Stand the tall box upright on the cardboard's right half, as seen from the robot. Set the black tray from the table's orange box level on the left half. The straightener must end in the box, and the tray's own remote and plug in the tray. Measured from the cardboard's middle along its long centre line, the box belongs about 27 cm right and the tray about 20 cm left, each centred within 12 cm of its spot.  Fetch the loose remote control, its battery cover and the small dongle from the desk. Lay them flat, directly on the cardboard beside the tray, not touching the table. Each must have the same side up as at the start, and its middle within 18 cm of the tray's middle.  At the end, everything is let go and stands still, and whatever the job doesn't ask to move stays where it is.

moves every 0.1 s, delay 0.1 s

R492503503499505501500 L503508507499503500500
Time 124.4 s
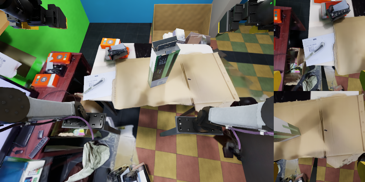C566 R587574337500590543600501497093 L426570341499587550600500501093

R484505505497510502500 L505516513499506501500
R471510509495518503500 L509531526498511501500
R464514513493526504500 L513540537497515501500
R458517515492536506500 L517549549498520502500
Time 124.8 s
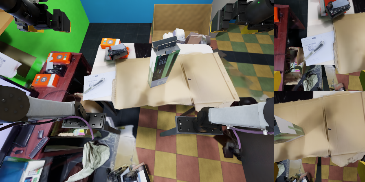C566 R579576338500591540600503492093 L427576344501589546600500497093

R457517516492544507500 L521554556499523502500
R455514516494549508500 L524557560501526502500
R455513514494551508500 L525556562502527502500
R456514511494551508500 L525556563502528501500
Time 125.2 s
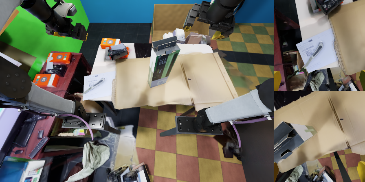C566 R560583346503595531592509461093 L432595358507592538597502477093

R456515510495551509500 L526557563502528501500
R460514507495548508500 L527557562502529501500
R464512505496545508500 L527553563504529502500
R472510503497539506500 L528549565505529502500
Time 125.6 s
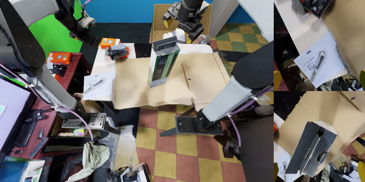C566 R542588353504597525567516427093 L437618374513595529588502453093

R477509500497533504500 L528549564505529502500
R485507497497526502500 L527551560503529501500
R489505496497521501500 L526553555502528501500
R497503493497514499500 L524549547501526501500
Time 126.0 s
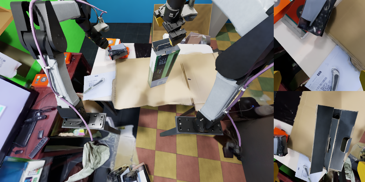C566 R532591356502597524542521411093 L443637394515595526573506432093

R502501492497509497500 L523545540500524501500
R505501491496505496500 L522538529499521501500
R505501491496503496500 L520534519497518501500
R505501491496502496500 L516528506494515500500
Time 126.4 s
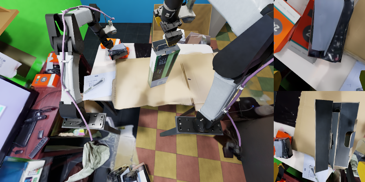C566 R531591356502597524534522408093 L447650411517594528558514420093

R505501491496502495500 L513525500493512500500
R505501492496501496500 L509518492492508499500
R504501494497501496500 L508514486492506498500
R504501496498500497500 L507511484492504498500
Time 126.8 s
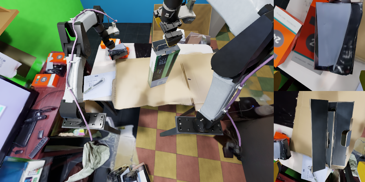C566 R531592355504598521533519407093 L449655416517595527550515415093

R503500498 L507509486493504498500
L507509486493503498500
L507509487493503498500
L507509489494502497500
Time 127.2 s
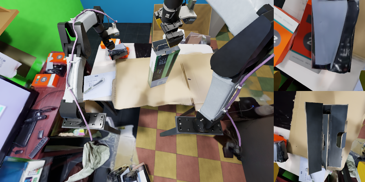C566 R532592354507598520533516407093 L449655414517595525549514414093

L506507492495502498500
L504505494497501498500
L502501498
hold
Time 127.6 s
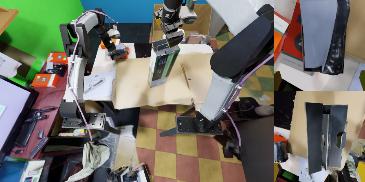C566 R533592354507598520533516407093 L451658412520596520548509412093

hold
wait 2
R501505499498500501500 L505506502501500503500
R503511498495501501500 L510514503502500506500
R506520496491501501500 L515524505502500508500
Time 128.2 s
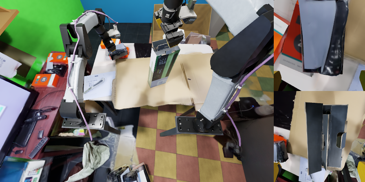C566 R532592354507598520533516407093 L452658411520596520547508412093

R509529494487501501500 L515534507503499510500
R508537493485501501500 L508537510504498509500
R507540495486501501500 L500534512505496507500
R502530497490501502500 L493522513505495505500
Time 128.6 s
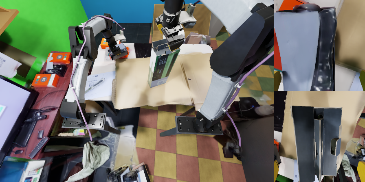C566 R535598352510599511532507406093 L459666410516597518542509410093

R499527500493501503500 L491521513505495505500
R498525502496501504500 L490523511504496505500
R499525501496501504500 L489524510503496505500
R499523501497501504500 L489525508502496505500
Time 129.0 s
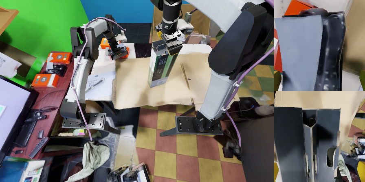C566 R536605351511599504532500405093 L460667413515596523543514411093

R498519502498501504500 L490525506502496505500
R498517502498501504500 L490522505502496504500
R498515502499501504500 L490513509503496504500
R498515501499500504500 L490514507503496504500
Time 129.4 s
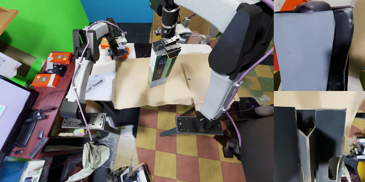C566 R536610351511599503532500405093 L459672414514596523543515411093

R499515500498501504500 L491516506502496504500
R499514500499501504500 L491519506502496504500
R499511500499501504500 L491520505502496504500
R499509500499501504500 L491519504501496504500
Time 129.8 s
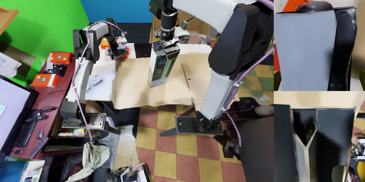C566 R536613351512599503532499405093 L459673414514596524543516411093

R499505500499501504500 L491515505502496503500
R499504500499501504500 L492510506502496503500
R500504499498501504500 L492510505502496503500
R500504499498501504500 L492510505502496503500
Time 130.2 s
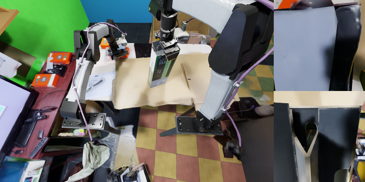C566 R536614352511599503532500405093 L459675414513596523543516411093

R500503498499501503500 L492510504502496503500
R499502498 L494509502501497503500
L496509499
R498497500 L498502500
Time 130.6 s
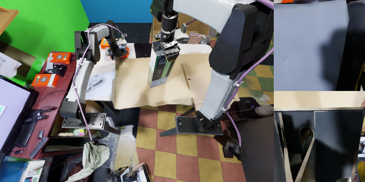C566 R536616351509600501531498405093 L458678415510596525545518413093

R499496500 L500494502
R500496500 L501491503
R500496500 L501491503
R500497500 L501491503
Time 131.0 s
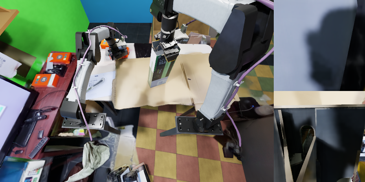C566 R536616351508600501531499405093 L457680414509597524546518413093

R500497500 L502491503
R501497500 L501491503
R501497500 L501491503
R501497500 L501491503
L501491503
L501491503
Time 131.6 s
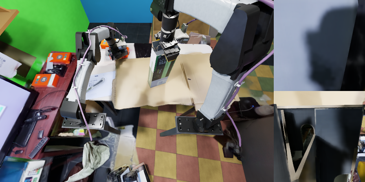C566 R536615351508600502531499405093 L457680414509597524546518413093

L501491503
L501492503
R500500500499500500460 L501492503501501499460
R500500500499500500460 L501493503501501499460
R500500500499500500460 L502494502501501499460
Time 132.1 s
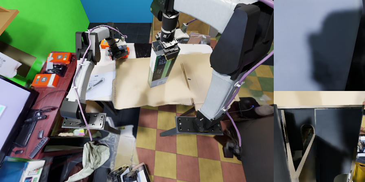C566 R536615351508600502531500405068 L457680415509597524546518413089

R500500500499499500460 L502494503501501499460
R500500500499499500460 L502494503501501499460
R500500500499500500460 L502494503
L502494503
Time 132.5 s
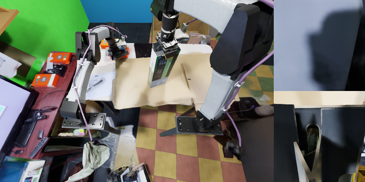C566 R536615352508600502531500405060 L457679415509597525546518413089

L502495502
L502496501
L501497501
hold
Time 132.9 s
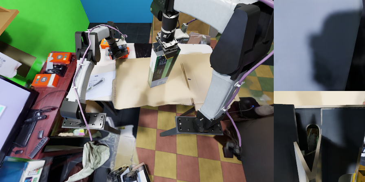C566 R536615352508600502531500405060 L457678415510596525545519413089

hold
hold
L500502499
hold
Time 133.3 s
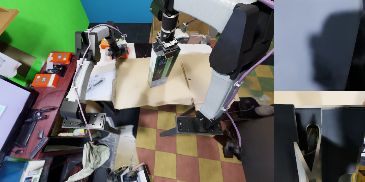C566 R536615352508600502531499405060 L458678416510596526545519413089

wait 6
R501492499503500501490 L500494502501499500490
R501483498506500502490 L500486505503499500490
R502471496509500504490 L500474503
R503460495513500506490 L499464500
R507449496516500507490 L508464488501495500490
R512444498518500507490 L517471477499491500490
R527458507514500504490 L532490465498483501490
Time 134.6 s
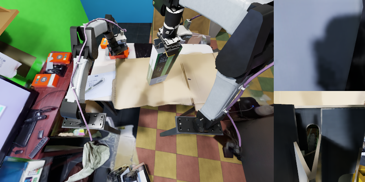C566 R536607351504600508531506405060 L458666415510595528546520414089

R540472517510499501490 L547504462500478501490
R553483526507498499490 L555513459502473502490
R559485531508497497490 L555514459503468502490
R562486532508495497490 L549510462505464502490
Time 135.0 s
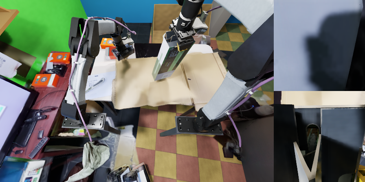C566 R550601353502599510527509404060 L475665399506597523558515420089

R564490531507494496490 L543505465507461502490
R567494527506493496490 L538504464507460502490
R570496523505493495490 L536504462507459502490
R570495517505492495490 L534506459506459503490
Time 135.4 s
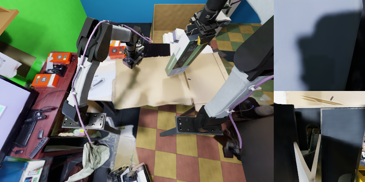C566 R573600359505599511526509404060 L493667384499597523578515440089

R570494515505492495490 L531508455505459503490
R570493510505492495490 L528508454504460503490
R571494507505492495490 L524508452502460504490
R570494501504492494490 L519513457502462504490
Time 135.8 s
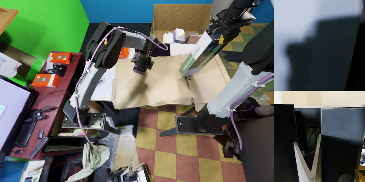C566 R597600360507599509527507404060 L511667370494597524593514467089

R568494497504492494490 L518517464503465505490
R562495496504492494490 L507532475502473506490
R558496495504492494490 L496549481500479509490
R545506504503492496490 L483562486499486511490
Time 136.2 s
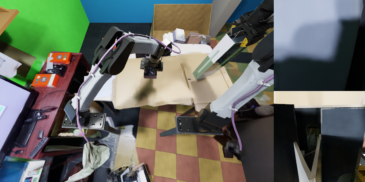C566 R619601355509599507528504404060 L525664360494597524599508493089

R535515513502493497490 L478564490499490512490
R523522521502494498490 L479555495500493511490
R515524526503495498490 L483547499502495509490
R512519526505496497490 L485542502503496508490
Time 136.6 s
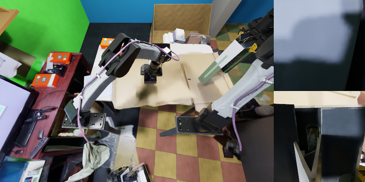C566 R629608353506600501531499405060 L523675357488597519599512500089

R512513525506497496490 L486540503504497507490
R512508524507497495490 L482538500503497508490
R510507521507498495490 L477538496501498510490
R506504515506498496490 L476535495501498511490
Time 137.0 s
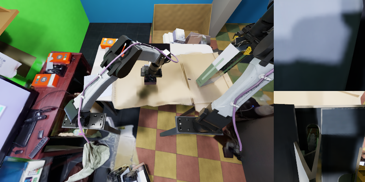C566 R630614355504600498532497405060 L524678357489597520599511501089

R503502509506498496490 L476535494501498511490
R502502508505498496490 L476534495501498511490
R502501508505498496490 L476534495501498510490
R502501508505498496490 L477533495501498510490
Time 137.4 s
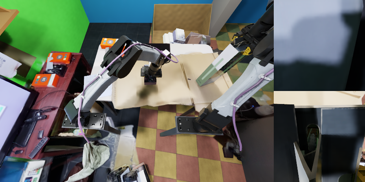C566 R630615355505600499532498405060 L523679357489597520599511501089

R502501508505498496490 L477534495501498510490
R502501508505498497490 L478531494500498510490
R503501509505498497490 L482522495500498508490
R503501509505498497490 L490510498501499504490
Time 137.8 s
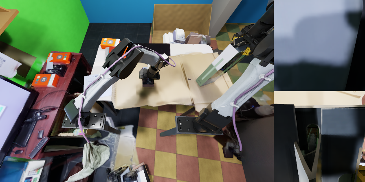C566 R630615355505600500532498405060 L519686356482596519598518502089

R503500508504498497490 L498499502
R503500509504499497490 L502496503
R503500510503499498490 L503495503
R503500509503499498490 L503495502
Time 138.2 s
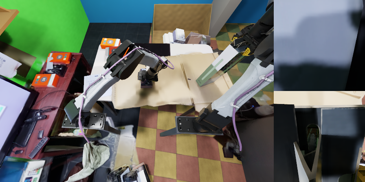C566 R630615355506600500533498406060 L517688355479596520598521503088

R504500509503500498490 L503495501
R504500509503500498490 L503496501
R504500508503500498490 L502496501
R504500508503500498490 L502496501
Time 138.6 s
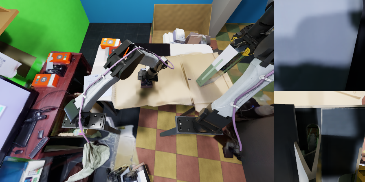C566 R630615356507600501534499406060 L517688356479596520598521503088

R502500502 L502496501
R498501493497501502490 L502496501
R497501490496501503490 L502496501
R497501491496501503490 L502496501
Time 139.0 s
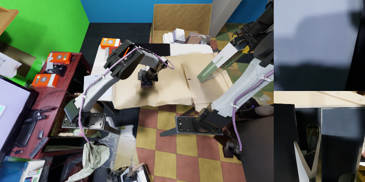C566 R632615359510599507535503406060 L517688356479596520598521503088

R497501491496501502490 L502496501
R497501492497501502490 L503496501
R497501492497501502490 L503496501
R497501492497501502490 L502496501
R497501493497501502490 L502496501
R497501493497500502490 L502496501
R496501494497500502490 L502497500
R497500495497500502490 L502497501
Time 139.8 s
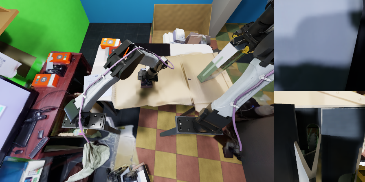C566 R631615359509599505535502406060 L517688356479596520598521503088

L502497500
R502498502 L501498500
R502499503
R502499503
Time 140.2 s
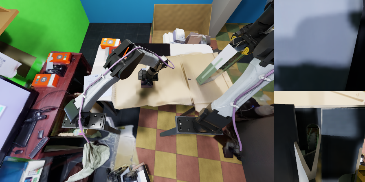C566 R630615357507600502535500406060 L517687356480596521598520503088

R502499503
R502499503
R502499503
R502499503
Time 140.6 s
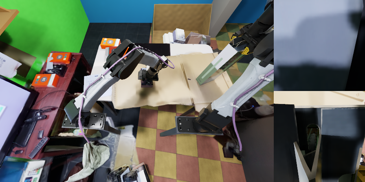C566 R630615357507600502535500406060 L517687356480596521598520503088

R502499503
R502499503
R502499503
R502499503
R502499503
R502499503
R502499503502500499534 L500501499500500501514
R501499503502500499534 L500501500500500501506
R501499502501500499528 L499501500500500501505
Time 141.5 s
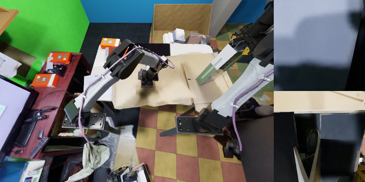C566 R630615358507600503535500406077 L517687356480596520598520503090

R499502499
R499503497
R499503497
R498503497
R498503496
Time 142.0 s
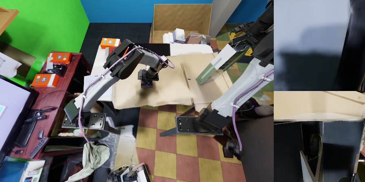C566 R631614359508600505535502406092 L518687356480596521598520503092

R498503496 L498502499
R499503496 L498502498
R499501497 L498502498
L498502498
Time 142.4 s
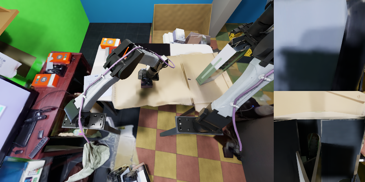C566 R630615358508600504535501406092 L518687356480596521598520503092

L498502499
L498502499
L499502499
L499502499
L499502499
L499502499
L499502500
L499502500
L499502500
L499502500
L499502500
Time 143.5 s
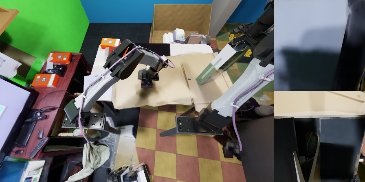C566 R630615358507600503535501406092 L518687356480596521598520503092

L499502500
L499502500
L499502499
R498492499501500497500 L502492502500500499500
R496483499502500495500 L504482504501500498500
R495473498502501492500 L504463504
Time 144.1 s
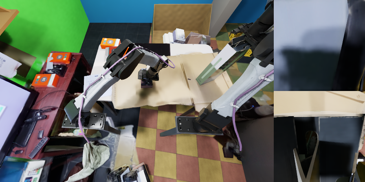C566 R630614357508600504535501406092 L518686356479596521598520503092

R493466498503501490500 L505445504
R487462497503500488500 L506427505502499497500
R484460495502500487500 L507415507503499496500
R473462488502501487500 L483427505503493496500
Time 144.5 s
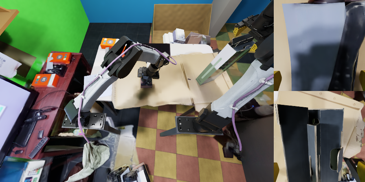C566 R629604358519598510535503406092 L517676356478596520598521503092

R463466482501502487500 L456444501502487497500
R455474478500502489500 L426470496501479498500
R454478478500503489500 L410488500501474498500
R460485479500504490500 L410497505504471496495
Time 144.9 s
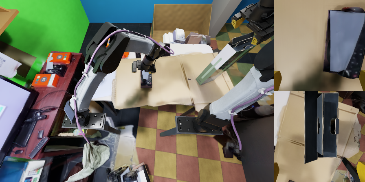C566 R616591354531594516537504407092 L503661354476596517597522513092

R467489480499505491500 L419498509508471494495
R477493484498505493500 L425495511511472493495
R484495487498505494500 L426494513512473493500
R493500490497504495500 L423495513512473493500
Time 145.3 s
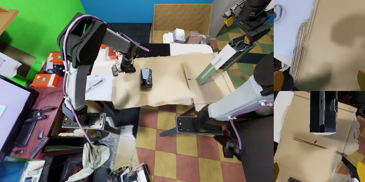C566 R604586350538591519537504407092 L472663351470595507588525540087

R498502492496503497500 L420497512512473495500
R501502494496502498500 L419499508511473496500
R501503495496502498500 L420499506511474497500
R500503495496501498500 L420500500511474498494
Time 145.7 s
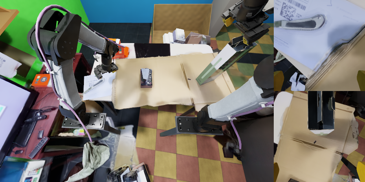C566 R603586349540590518535504406092 L444664351470595501572522566087

R500502496496501498500 L419501496511474499494
R500503497496500499500 L420502488511474500495
R500503498 L420503484510473501500
R500502500 L422504476510473502500
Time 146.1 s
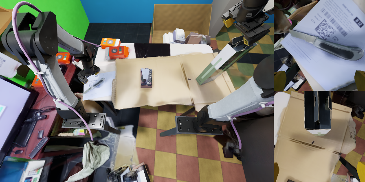C566 R603586347541590516534501406092 L417666345471596494546519587080

R500502502 L424505472510472503500
R500502502 L428507463510472504500
R500502503 L430508459510472504500
R500501503 L435509452509472505500
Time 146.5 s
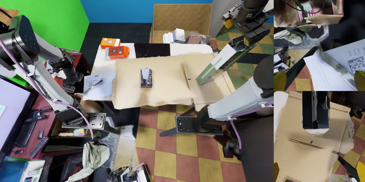C566 R603586347541590515534500406092 L392670332473596487513517598080

R500501503 L438511448508472506500
R500499502 L445514441507473506500
R500498502 L450517436506473506500
R500498501 L456521430504474505500
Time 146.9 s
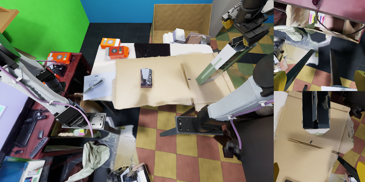C566 R603587347541590514534499406092 L372673312475595483478512597080

L461522427504474505500
L463521427503475506500
L464521426503476506500
L464520427503477507500
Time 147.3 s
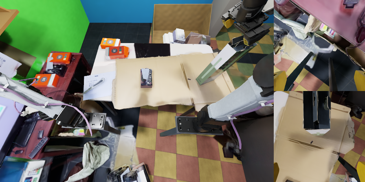C566 R603586347541590515534500406092 L360679286481595476446511584080

L460518429503477508500
L458515436502479509500
L461514443502482508500
L469512453502485507500
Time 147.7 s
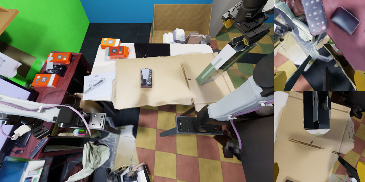C566 R603586347541590515534500406092 L350685261486595471424509565080

L477511459501487505500
L484510470501491504500
L488509478501493503500
L496507488502496502500
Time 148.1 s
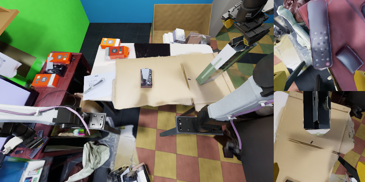C566 R603586347541590515534500406092 L342687248485594468416505553080

L499506494
L502505498
L502505499
L502505499
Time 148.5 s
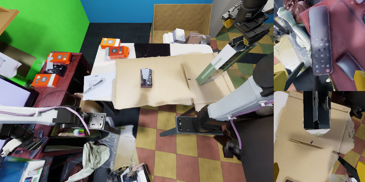C566 R603586347541590515534500406092 L341687246485594468414504552080

L502505499
L502505500
L500504501
L500503502
L499501502
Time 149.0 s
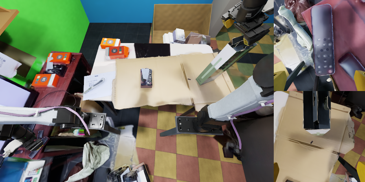C566 R603586347541590515534500406092 L342688246487594469414505551080

hold
hold
hold
hold
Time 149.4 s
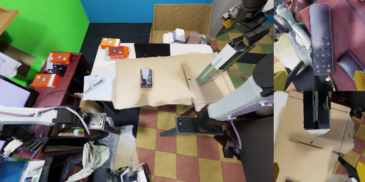C566 R603586347541590515534500406092 L341689246486594470414503551080

hold
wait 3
L493504494499499501500
L485508489499498502500
L476514482499497503500
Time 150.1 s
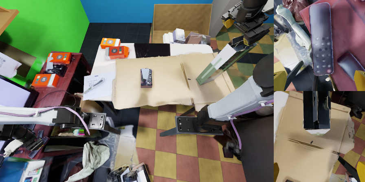C566 R603586347541590515534500406092 L342690246486594470414503551080

L467515478499496504500
L470516479499497504500
L477518484499498503500
L488517491
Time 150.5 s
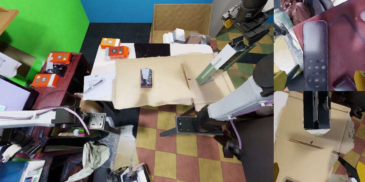C566 R603586347541590515534500406092 L335696239485594468411501546080

L492516496
L491511497
L488508497
L495507498499501500500
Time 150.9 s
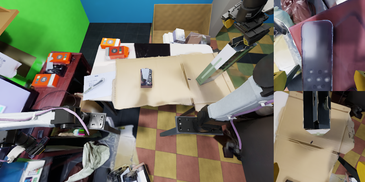C566 R603586347541590515534500406092 L335702238487594469411502545080

L505507501500501498500
L506505501
L504503500
L503502500
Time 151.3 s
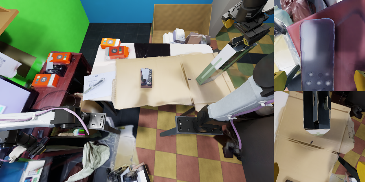C566 R603586347541590515534500406092 L336703238487594469411503545080

L502502500
L502502500
L501502500
L501502501
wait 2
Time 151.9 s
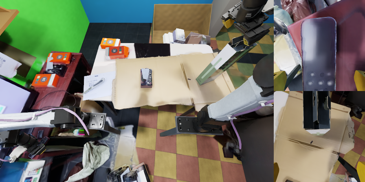C566 R603586347541590515534500406092 L336704238488594469411504546080

hold
hold
hold
L500500500500500500460
L499500500500500500460
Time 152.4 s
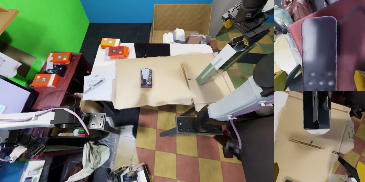C566 R603586347541590515534500406092 L336704238488594469411504546070

L499500500500500500460
L499499500500500500460
L499499500500500500461
L499499500500500500461
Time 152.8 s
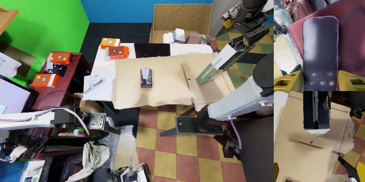C566 R603586347541590515534500406092 L336704238488594469411504546040

L499499500500500500461
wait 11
L493492498499500503490
L487484497499500505490
L487467497499500505490
L487450497499500504490
L491438515499506504490
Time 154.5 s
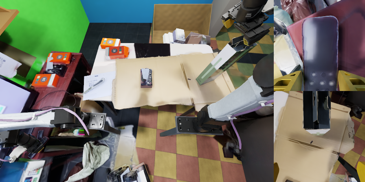C566 R603586347541590515534500406092 L335702238487594469411503546040

L496435534499512504490
L508449562500520501490
L516466584500527498490
L522475594500531497490
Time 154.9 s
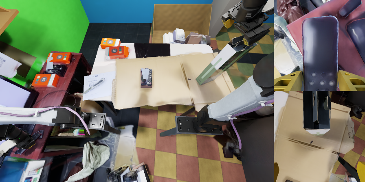C566 R603586347541590515534500406092 L334686249479593470418500557040

L522476594500531498490
L520473590501530500490
L518472589501530502490
L524475588501529501490
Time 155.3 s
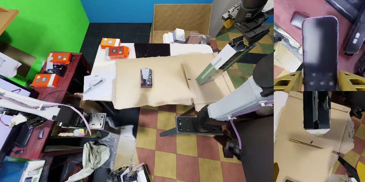C566 R603586347541590515534500406092 L341682281474594478443503582040

L530479587501529500490
L536482585500529499490
L538482583500528499490
L539483583500528499490
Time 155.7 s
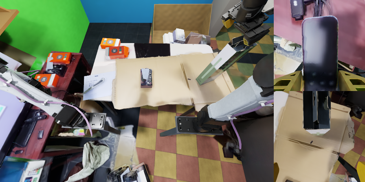C566 R603586347541590515534500406092 L351679312468594488475503597040

L536481585501528500490
L536481586503528501490
L541485584502528500490
L552491576500529499490
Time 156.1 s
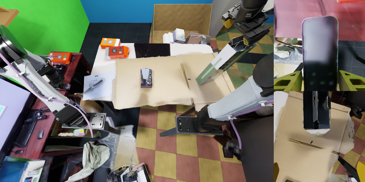C566 R603586347541590515534500406092 L363675341464593501507502600040

L559497570498530498490
L571503558496531497490
L577505550495532497490
L583505541496533498490
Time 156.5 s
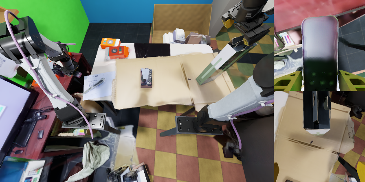C566 R603586347541590515534500406092 L383673367466593515540500592040

L586504536497533498490
L589504527498532499490
L591504521498531499490
L593504514499530499490
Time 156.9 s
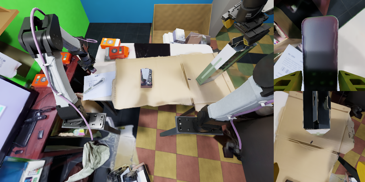C566 R603586347541590515534500406092 L412674379474594523570502572040

L594504509499529499490
L594504505499528499490
L594504504499527499490
L594501506501526499490
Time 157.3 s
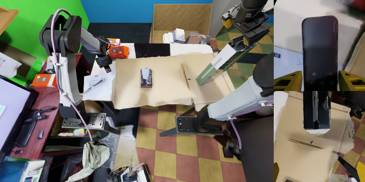C566 R603586347541590515534500406092 L444675382483594530589502545040

L594499508501526498490
L587498508501523498490
L579497508501521498490
L562506501499517500490
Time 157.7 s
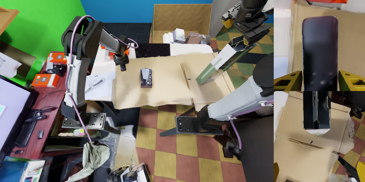C566 R603586347541590515534500406092 L475674386494593537598499519040

L549514496498514500490
L529525492497509501490
L515532491496505501490
L506529493497502501490
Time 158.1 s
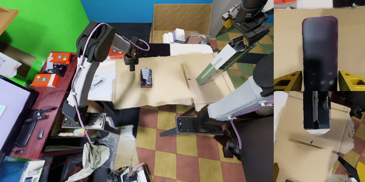C566 R603586347541590515534500406092 L491678386499593538600499505040

L504522498
L505514503
L507510507503501497490
L504510501502501498490
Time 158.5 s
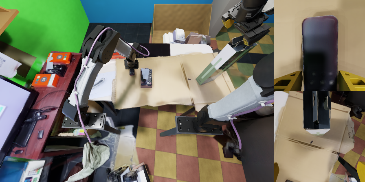C566 R603586347541590515534500406092 L490687383497594533600502504040

L500511494500501499490
L500509494500501499532
L500508494500501499532
L500506495500501499528
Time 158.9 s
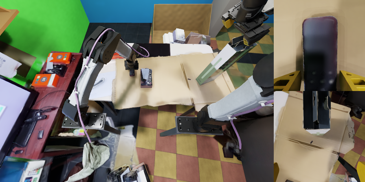C566 R603586347541590515534500406092 L490689383497594533600502504056

L500506496
L500506495
L500506495
L501505496
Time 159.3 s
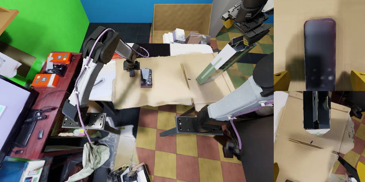C566 R603586347541590515534500406092 L489689382497594534600502504070

L501503498
L502502499
L501502499
L500502498
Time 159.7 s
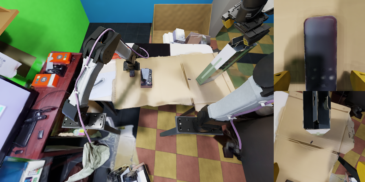C566 R603586347541590515534500406092 L489690382497594534600502504070

L500501498
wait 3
L502490503501500500500
L504480506502500499500
L502462506
L500443505
L476438498
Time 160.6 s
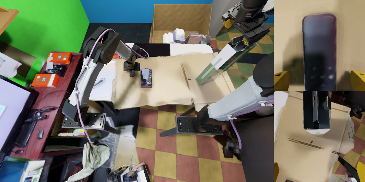C566 R603586347541590515534500406092 L489689381497594533600502503070

L454438493503499498500
L431453487503498498500
L418468489504497498500
L418475491505498498500
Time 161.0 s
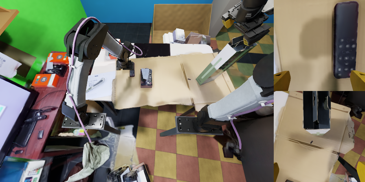C566 R603586347541590515534500406092 L474678373496595529600503504070

L424474494507500497500
L429471498509502497500
L428470500511503497500
L427472497510503497500
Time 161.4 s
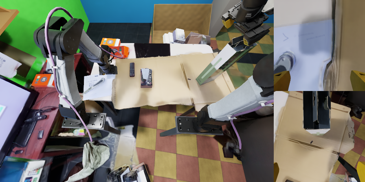C566 R603586347541590515534500406092 L446677363495597526600503509070

L425475494510504498500
L426478489509504499500
L426479485509505500500
L428481480508505500500
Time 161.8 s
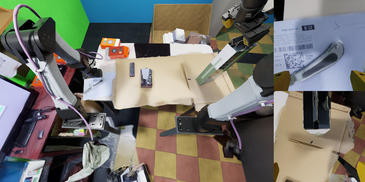C566 R603586347541590515534500406092 L421676354496596527599500513070

L428482476508506501500
L430485470508506501500
L432487465507507501500
L436489459507507501500
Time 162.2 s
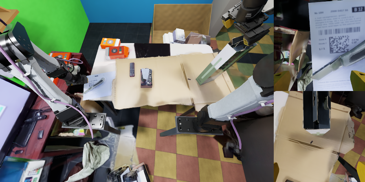C566 R603586347541590515534500406092 L397676341497596528599498516070

L439492455505507501500
L444496449504507501500
L448500445503507500500
L453506439502507498500
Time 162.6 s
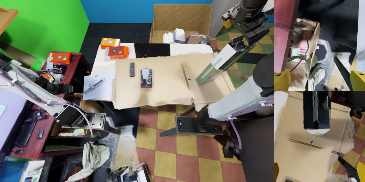C566 R603586347541590515534500406092 L374675325493594532598501518070

L458508436501507497500
L463509434502507496500
L467508433502507496500
L471509430502506496500
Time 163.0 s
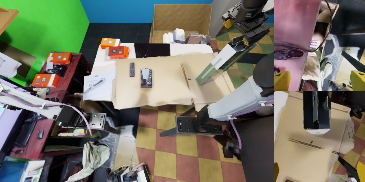C566 R603586347541590515534500406092 L357680302492595532598502519070

L475510429502506495500
L478510430503505495500
L480510432503505494500
L485508440504505494500
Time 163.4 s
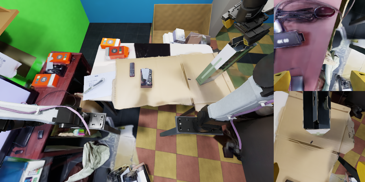C566 R603586347541590515534500406092 L344685276491595530598504519070

L488506446504505493500
L495504458505504492500
L499502466505503492500
L505500477505502492500
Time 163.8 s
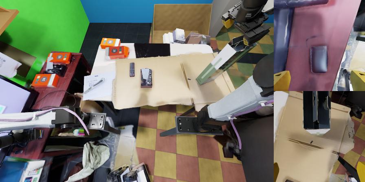C566 R603586347541590515534500406092 L334690257490595530598505517070

L508499484505502492500
L511497493505501492500
L512495499505500493500
L513494502505500493500
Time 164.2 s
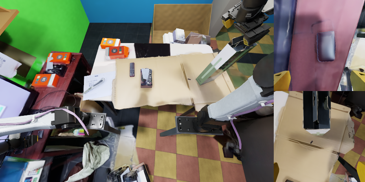C566 R603586347541590515534500406092 L332691251492595530599503515070

L512494502505499493500
L511494502504499494500
L510494502504499494500
L510495502504499495500
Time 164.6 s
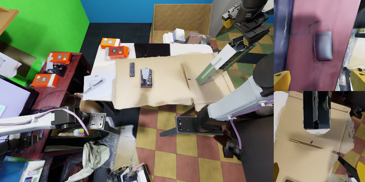C566 R603586347541590515534500406092 L333691251494595531599502514070

L508496501504499496500
L507497502503499497500
L504498502
L502499502
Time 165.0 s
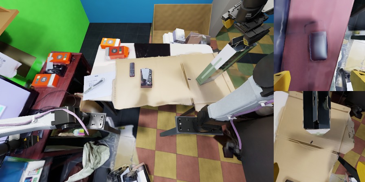C566 R603586347541590515534500406092 L335690251497594534599498516070

hold
hold
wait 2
L494507504
L490513509499500502500
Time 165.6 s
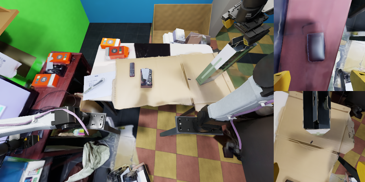C566 R603586347541590515534500406092 L336690251498594535599497516070

L486523513
L485530517499500503500
L484530514498500504500
L485525509498499505500
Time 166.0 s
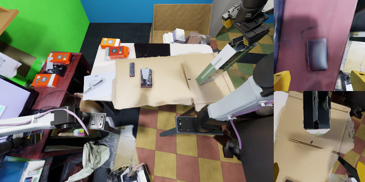C566 R603586347541590515534500406092 L335696255500594535599495514070

L486519503498498505500
L485515500498497506500
L493513501499498504500
L500511503499498501500
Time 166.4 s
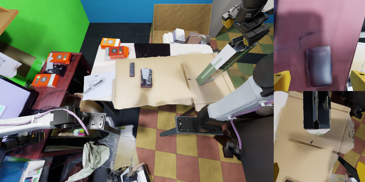C566 R603586347541590515534500406092 L334702256499594535599496514070

L501508503
L500507503
L500507503
L500506503
L500506503
L500506503
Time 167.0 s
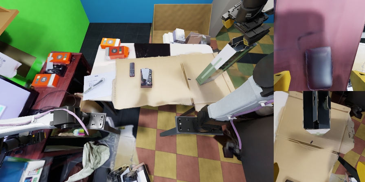C566 R603586347541590515534500406092 L334702256499594535599496515070

L500506503
L500505502
L500503500
hold
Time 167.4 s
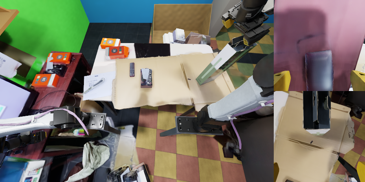C566 R603586347541590515534500406092 L334704257498594534599497515070

hold
hold
hold
L500499499500500500460
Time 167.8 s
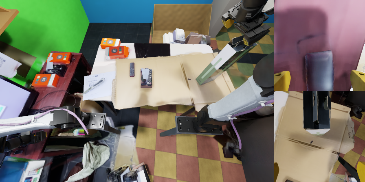C566 R603586347541590515534500406092 L334704257497594534599497516070

L500499499500500500460
L500499499500500500460
L500499499500500500466
L500499499500500500467
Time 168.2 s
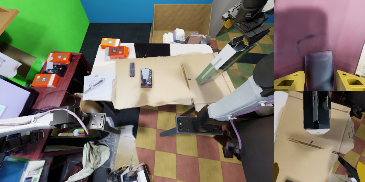C566 R603586347541590515534500406092 L334704257497594534599497516034

L500499499500500500467
L500499500
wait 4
L494492498499500502490
L488484496499500504490
L487468496499500505490
L486452496499500505490
L491440511499501505490
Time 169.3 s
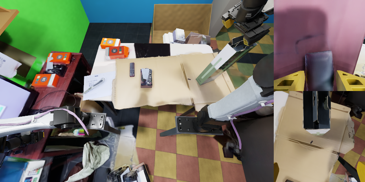C566 R603586347541590515534500406092 L335703258498594534599497516034

L494432525499501505490
L508442551
L517456572500501501490
L522468583
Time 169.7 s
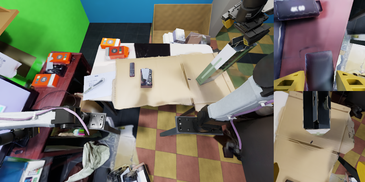C566 R603586347541590515534500406092 L338688267498594534599497514034

L518472583500499503490
L516470579500497506490
L513469577500495508490
L518470576501495509490
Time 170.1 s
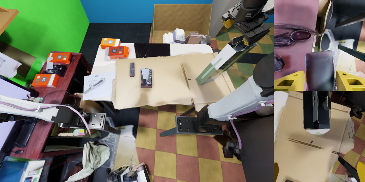C566 R603586347541590515534500406092 L354683295506594533599491507034

L523473575501494509490
L530476572502494509490
L533478570502494509490
L536480568502493509490
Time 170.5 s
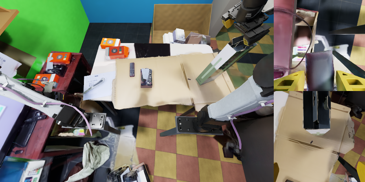C566 R603586347541590515534500406092 L371679318508595531599491504034

L538480568503493509490
L544481565504492510490
L548482563505492509490
L553483557506492509490
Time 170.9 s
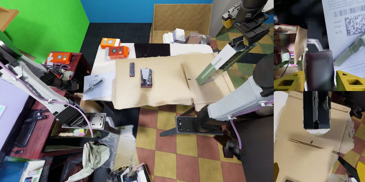C566 R603586347541590515534500406092 L393678336508596528600491501034

L556484555507491509490
L561484547508491508490
L565484543509491508490
L568485535509490507490
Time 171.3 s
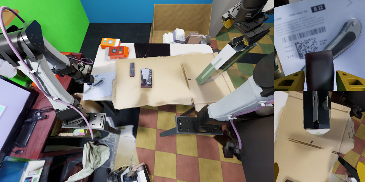C566 R603586347541590515534500406092 L418678347506597525600494498034

L571485531510490506490
L574486525511490505490
L576488520511490504490
L578488522512490503490
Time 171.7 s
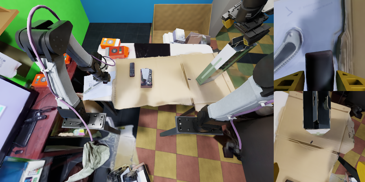C566 R603586347541590515534500406092 L446678349503597524600498496034

L580487527513490501490
L575489528511490500490
L569492522509490500490
L551502513506490501490
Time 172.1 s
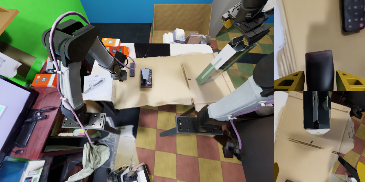C566 R603586347541590515534500406092 L475676353505595532600497495034

L538510507504491502490
L519519505503492503490
L508522507504493503490
L502518511505494503490
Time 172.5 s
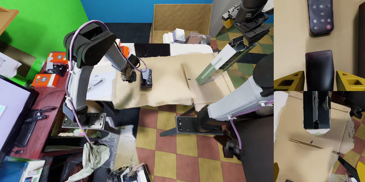C566 R603586347541590515534500406092 L488682352503595531600497498034

L503513515507495501490
L508507521509497499490
L511504523511497498490
L506503517509498500490
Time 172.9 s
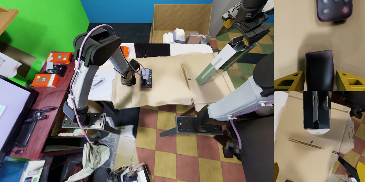C566 R603586347541590515534500406092 L486689349499596527600500501034

L500502509507498501490
L500499509507498501532
L500498510507498501532
L501497512507499501528
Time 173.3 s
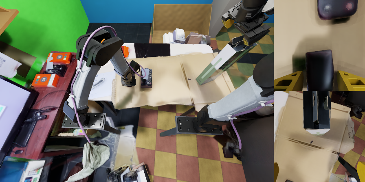C566 R603586347541590515534500406092 L485691349499596528600501502050

L502496513507499501500
L502496512507499501500
L502496512507499501500
L502497511506499501500
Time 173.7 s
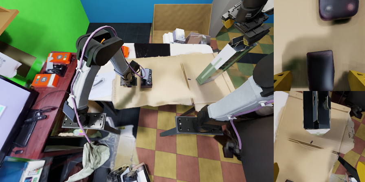C566 R603586347541590515534500406092 L485691349498596529600501502065

L502498508504499500500
L502499505
L502499503
L502499502
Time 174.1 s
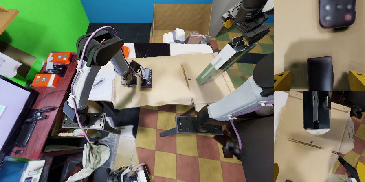C566 R603586347541590515534500406092 L485690351497594533600502503065

L501500501
L502499501
L502499501
L502499501
L502500501
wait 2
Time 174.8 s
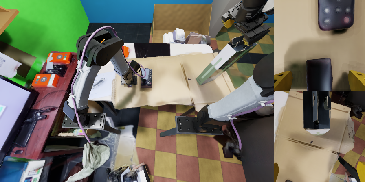C566 R603586347541590515534500406092 L486690352498594533600501503065

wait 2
L502490502501500499500
L505480505502500498500
L502461505
L500442505502499498500
L473440503504494499500
L443452497504488500500
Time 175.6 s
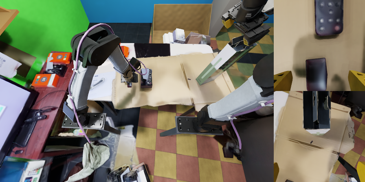C566 R603586347541590515534500406092 L487682354500593537600499503065

L413476488501483503494
L400489489501480504494
L406488496505481503493
L413483503510483502500
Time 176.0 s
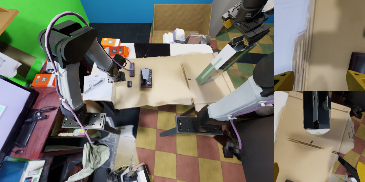C566 R603586347541590515534500406092 L461676349490594532597502523059

L416480508513485502495
L415480508513485503500
L415482504512486503495
L416483501512486504500
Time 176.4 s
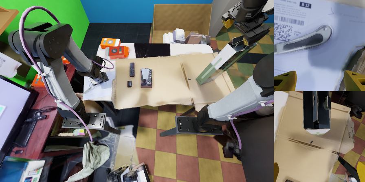C566 R603586347541590515534500406092 L432675347480592533589503546053

L418485494511487504495
L420487488511488504500
L423489481511488504500
L425492475510488505500
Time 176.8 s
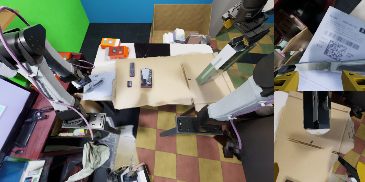C566 R603586347541590515534500406092 L403674341468589532575503567048

L430496466509488506500
L433501459508488506500
L439505450506488506495
L441505448507488506495
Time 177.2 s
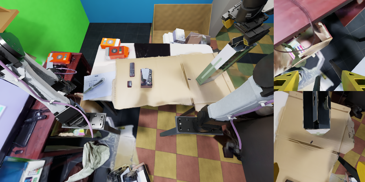C566 R603586347541590515534500406092 L378675326457586527557503582047

L445504446507489507500
L448504444507490508500
L450503441506491509500
L449503441506492511500
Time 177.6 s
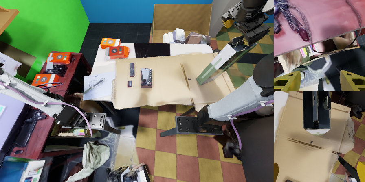C566 R603586347541590515534500406092 L361680304450585518536502593044

L449502439505492512500
L452503437505493512500
L454503435504493511500
L456504433503493511500
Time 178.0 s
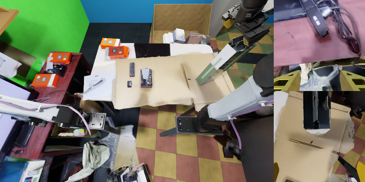C566 R603586347541590515534500406092 L347685279443581510518501598044

L457505434502493510500
L460507434502492509500
L466508440502493508500
L472509446502494505500
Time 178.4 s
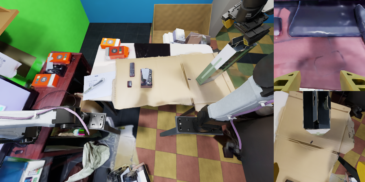C566 R603586347541590515534500406092 L332688254434575499501502600044

L481510458502496502500
L485510466503497501500
L491508477503499501500
L495508483503500500500
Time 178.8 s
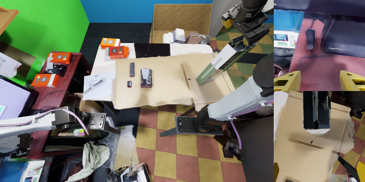C566 R603586347541590515534500406092 L323690238430571491490502599044

L500506493503501499500
L501503499503503499500
L503501502503503500500
L503501503503503500500
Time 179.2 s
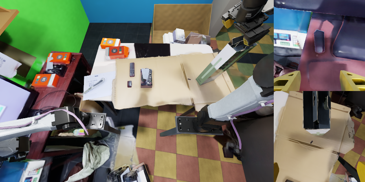C566 R603586347541590515534500406092 L321692234431572490488502599044

L502500502502503500500
L502500502502503500500
L502500502502503500500
hold
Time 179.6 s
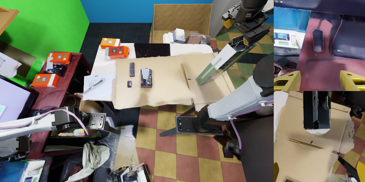C566 R603586347541590515534500406092 L322692234431572492489500599044

hold
hold
hold
hold
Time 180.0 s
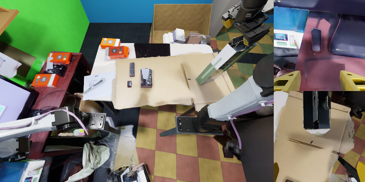C566 R603586347541590515534500406092 L322692235431572494491499600044

hold
L489501496499499502500
L477502492499499503500
L464504489498498504494
L460506489498497504494
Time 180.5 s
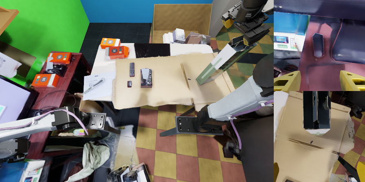C566 R603586347541590515534500406092 L318692233429570493491500600043

L465510491499496502494
L470515494500496501500
L480520498500496499500
L488522499500496498500
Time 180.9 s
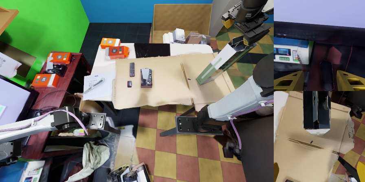C566 R603586347541590515534500406092 L305693229425565492491501600036

L494520500500496497500
L495518499500496498500
L494515499500496499500
L493513499500496499500
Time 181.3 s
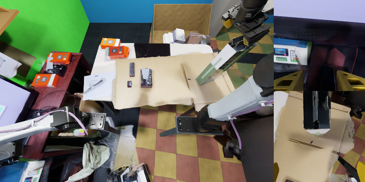C566 R603586347541590515534500406092 L303699229426567493491501600036

L501514502500496497500
L508515504500496496500
L508512504500496496500
L507511503500496497500
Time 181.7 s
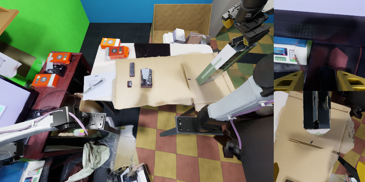C566 R603586347541590515534500406092 L302701229426567493491500600036

L507510503500496497500
L507510503500496497500
L507510503500496497500
L507510503500496497500
L506508503500497498500
L505506502
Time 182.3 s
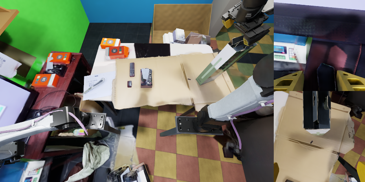C566 R603586347541590515534500406092 L303702230427568492489500599036

L505506501
L505506501
L504506501
L503504501
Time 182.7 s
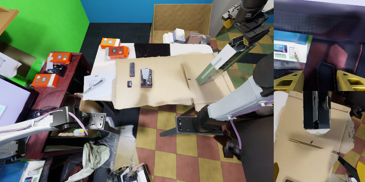C566 R603586347541590515534500406092 L303703230427568490487500599036

L502503501
L502502501
L502502501
L502502501
L502503501
L502502500
L502502501
L502502501
L502502501
L502502501
L502502501500501499464
L502502501500501499464
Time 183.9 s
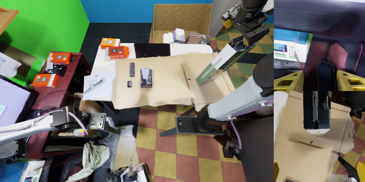C566 R603586347541590515534500406092 L304703230428568490487500599028

L500500500500500499481
L500500500500500499481
L500500500500500499481
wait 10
L497491498500500502490
L495482496499500503490
L504471497499500503490
L513460498
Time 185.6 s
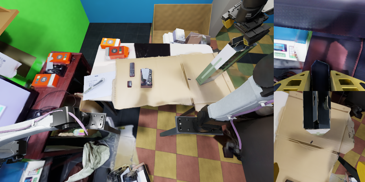C566 R603586347541590515534500406092 L305704230428569490488501599021

L523446502500500503490
L523434504500501505490
L514429523498504510490
L501428540497508515490
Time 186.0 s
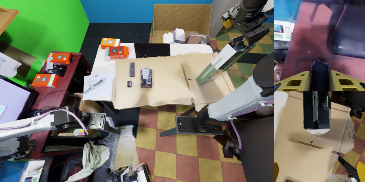C566 R603586347541590515534500406092 L322700237439579494489499599021

L493434560497511518490
L488439575497514519490
L487440578498513521490
L485439574499510522490
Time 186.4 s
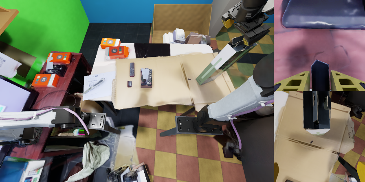C566 R603586347541590515534500406092 L335693260443582504505498600021

L486440572501509523490
L488442574503508523490
L493444577505509523490
L497447579507509522490
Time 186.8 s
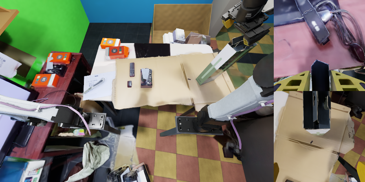C566 R603586347541590515534500406092 L345688287444582513524501597021

L501448581508509521490
L503449582510509520490
L509451582512509519490
L515453582513508517490
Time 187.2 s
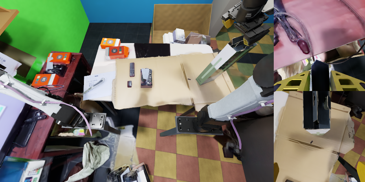C566 R603586347541590515534500406092 L358684311446581523544504590021

L524456580514508515490
L530457579515509514490
L538460574516509512490
L545463570516508509490
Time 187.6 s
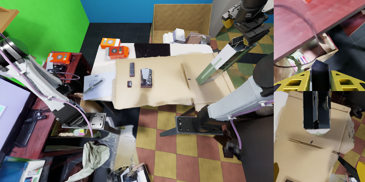C566 R603586347541590515534500406092 L375681334449579534562506578021

L552465565516508507490
L557466562517508506490
L563468556517509504490
L567469552516509503490
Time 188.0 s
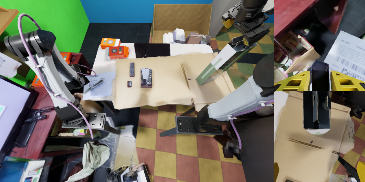C566 R603586347541590515534500406092 L399680349455577545577508564021

L572470546517509501490
L575470543517508500490
L579471535517508498490
L582472529517508496490
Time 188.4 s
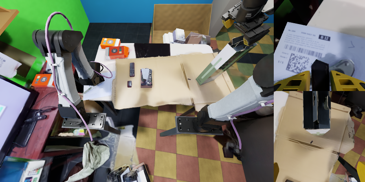C566 R603586347541590515534500406092 L426680356464576553588510546021

L583474518516509495490
L585476511515509494490
L584478500515509493490
L584480492514509491490
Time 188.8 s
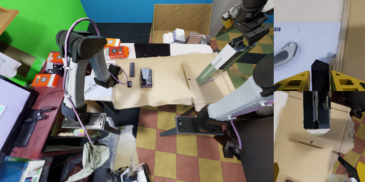C566 R603586347541590515534500406092 L454680354475575561596511526021

L576483484512508491490
L570486480511507490490
L563488483510505490490
L560490486510503489490
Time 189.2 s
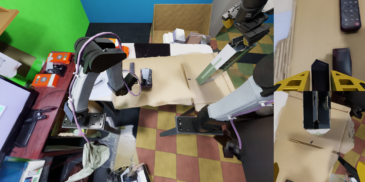C566 R603586347541590515534500406092 L479679343489573567599509506021

L550497493509500489490
L543502498508499489490
L528508504507496490490
L519511507507494490490
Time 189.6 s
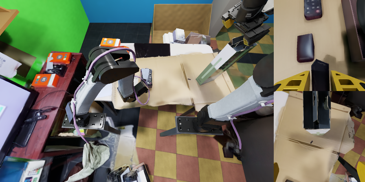C566 R603586347541590515534500406092 L494682337497572570600507498021

L514509510507494490490
L514505512507494489490
L518500515508495487490
L521497517509495485490
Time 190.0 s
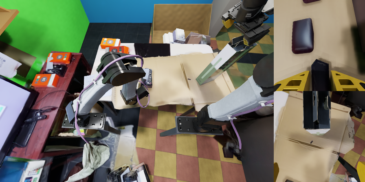C566 R603586347541590515534500406092 L492690335493573568599511499021

L517494514509495487490
L510495509506496489490
L509494508505497489530
L510494507504497489530
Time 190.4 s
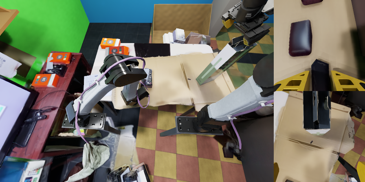C566 R603586347541590515534500406092 L493691336493570571599510500023

L510494507504497489524
L513494508503497488500
L514494508503497488500
L514494508503497488500
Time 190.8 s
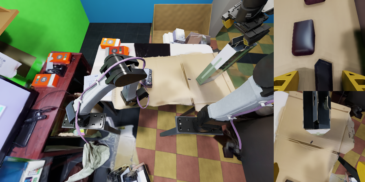C566 R603586347541590515534500406092 L492691336492570571599511501049

L514494507503498489500
L513494507503499490500
L510494506503499492500
L507495505503499495500
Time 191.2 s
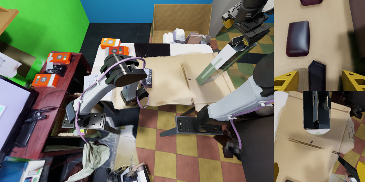C566 R603586347541590515534500406092 L494691336496570572600504502049

L503497503
L500498502
L499499501
L498499501
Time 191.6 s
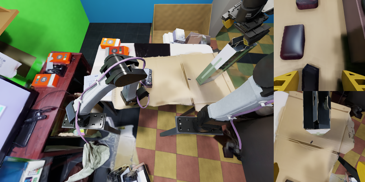C566 R603586347541590515534500406092 L496690337498569573600500502049

L498499501
L498499501
L498499501
L498499501
L498499501
hold
L500492502500500500500
L501484504500500498500
L502470503498500498500
L506455504496501497500
L503439505492501497500
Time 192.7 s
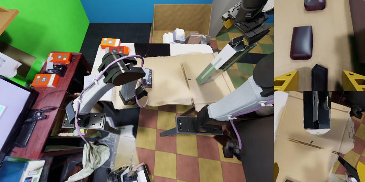C566 R603586347541590515534500406092 L493687338496569572600501504049

L494434503488502498500
L472438501485503502500
L457445498482504505500
L450451494480506506500
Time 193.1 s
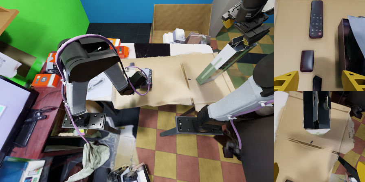C566 R603586347541590515534500406092 L491663343499572570599494508049

L450453492479507506500
L458459489480509506500
L464466486481509505500
L477476485483510504500
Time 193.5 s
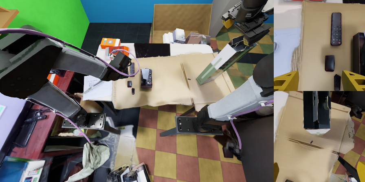C566 R603586347541590515534500406092 L474647346495580560599498511049

L487479488487509502500
L498484491491508500500
L504488493494507499500
L508490495496506498500
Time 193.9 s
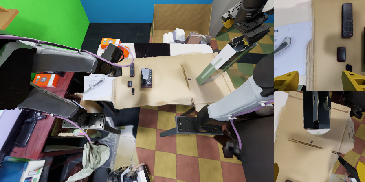C566 R603586347541590515534500406092 L467643343493586551600503507049

L509489498498505497500
L510487500499504496500
L510487502500504495500
L509488502501503496500
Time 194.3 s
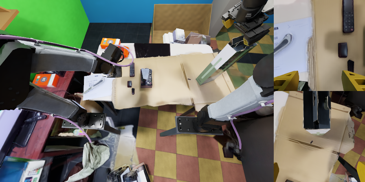C566 R603586347541590515534500406092 L467643342494587549600504505049

L505493501500502497500
L502498499
hold
hold
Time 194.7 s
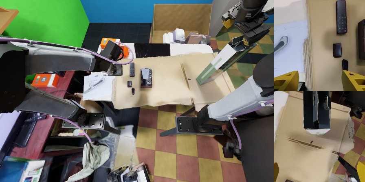C566 R603586347541590515534500406092 L469640342498587549600501502049

hold
hold
hold
hold
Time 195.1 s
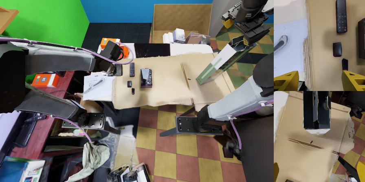C566 R603586347541590515534500406092 L469640342498587549600501502049

hold
hold
hold
hold
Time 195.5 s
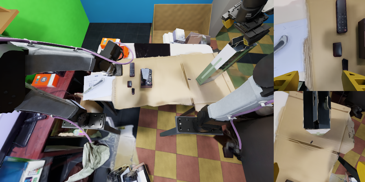C566 R603586347541590515534500406092 L469640342498587549600501502049

hold
hold
hold
hold
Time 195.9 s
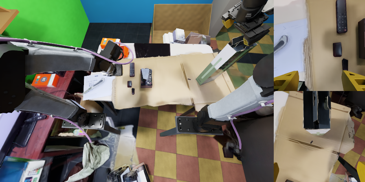C566 R603586347541590515534500406092 L469640342498587549600501502049

done
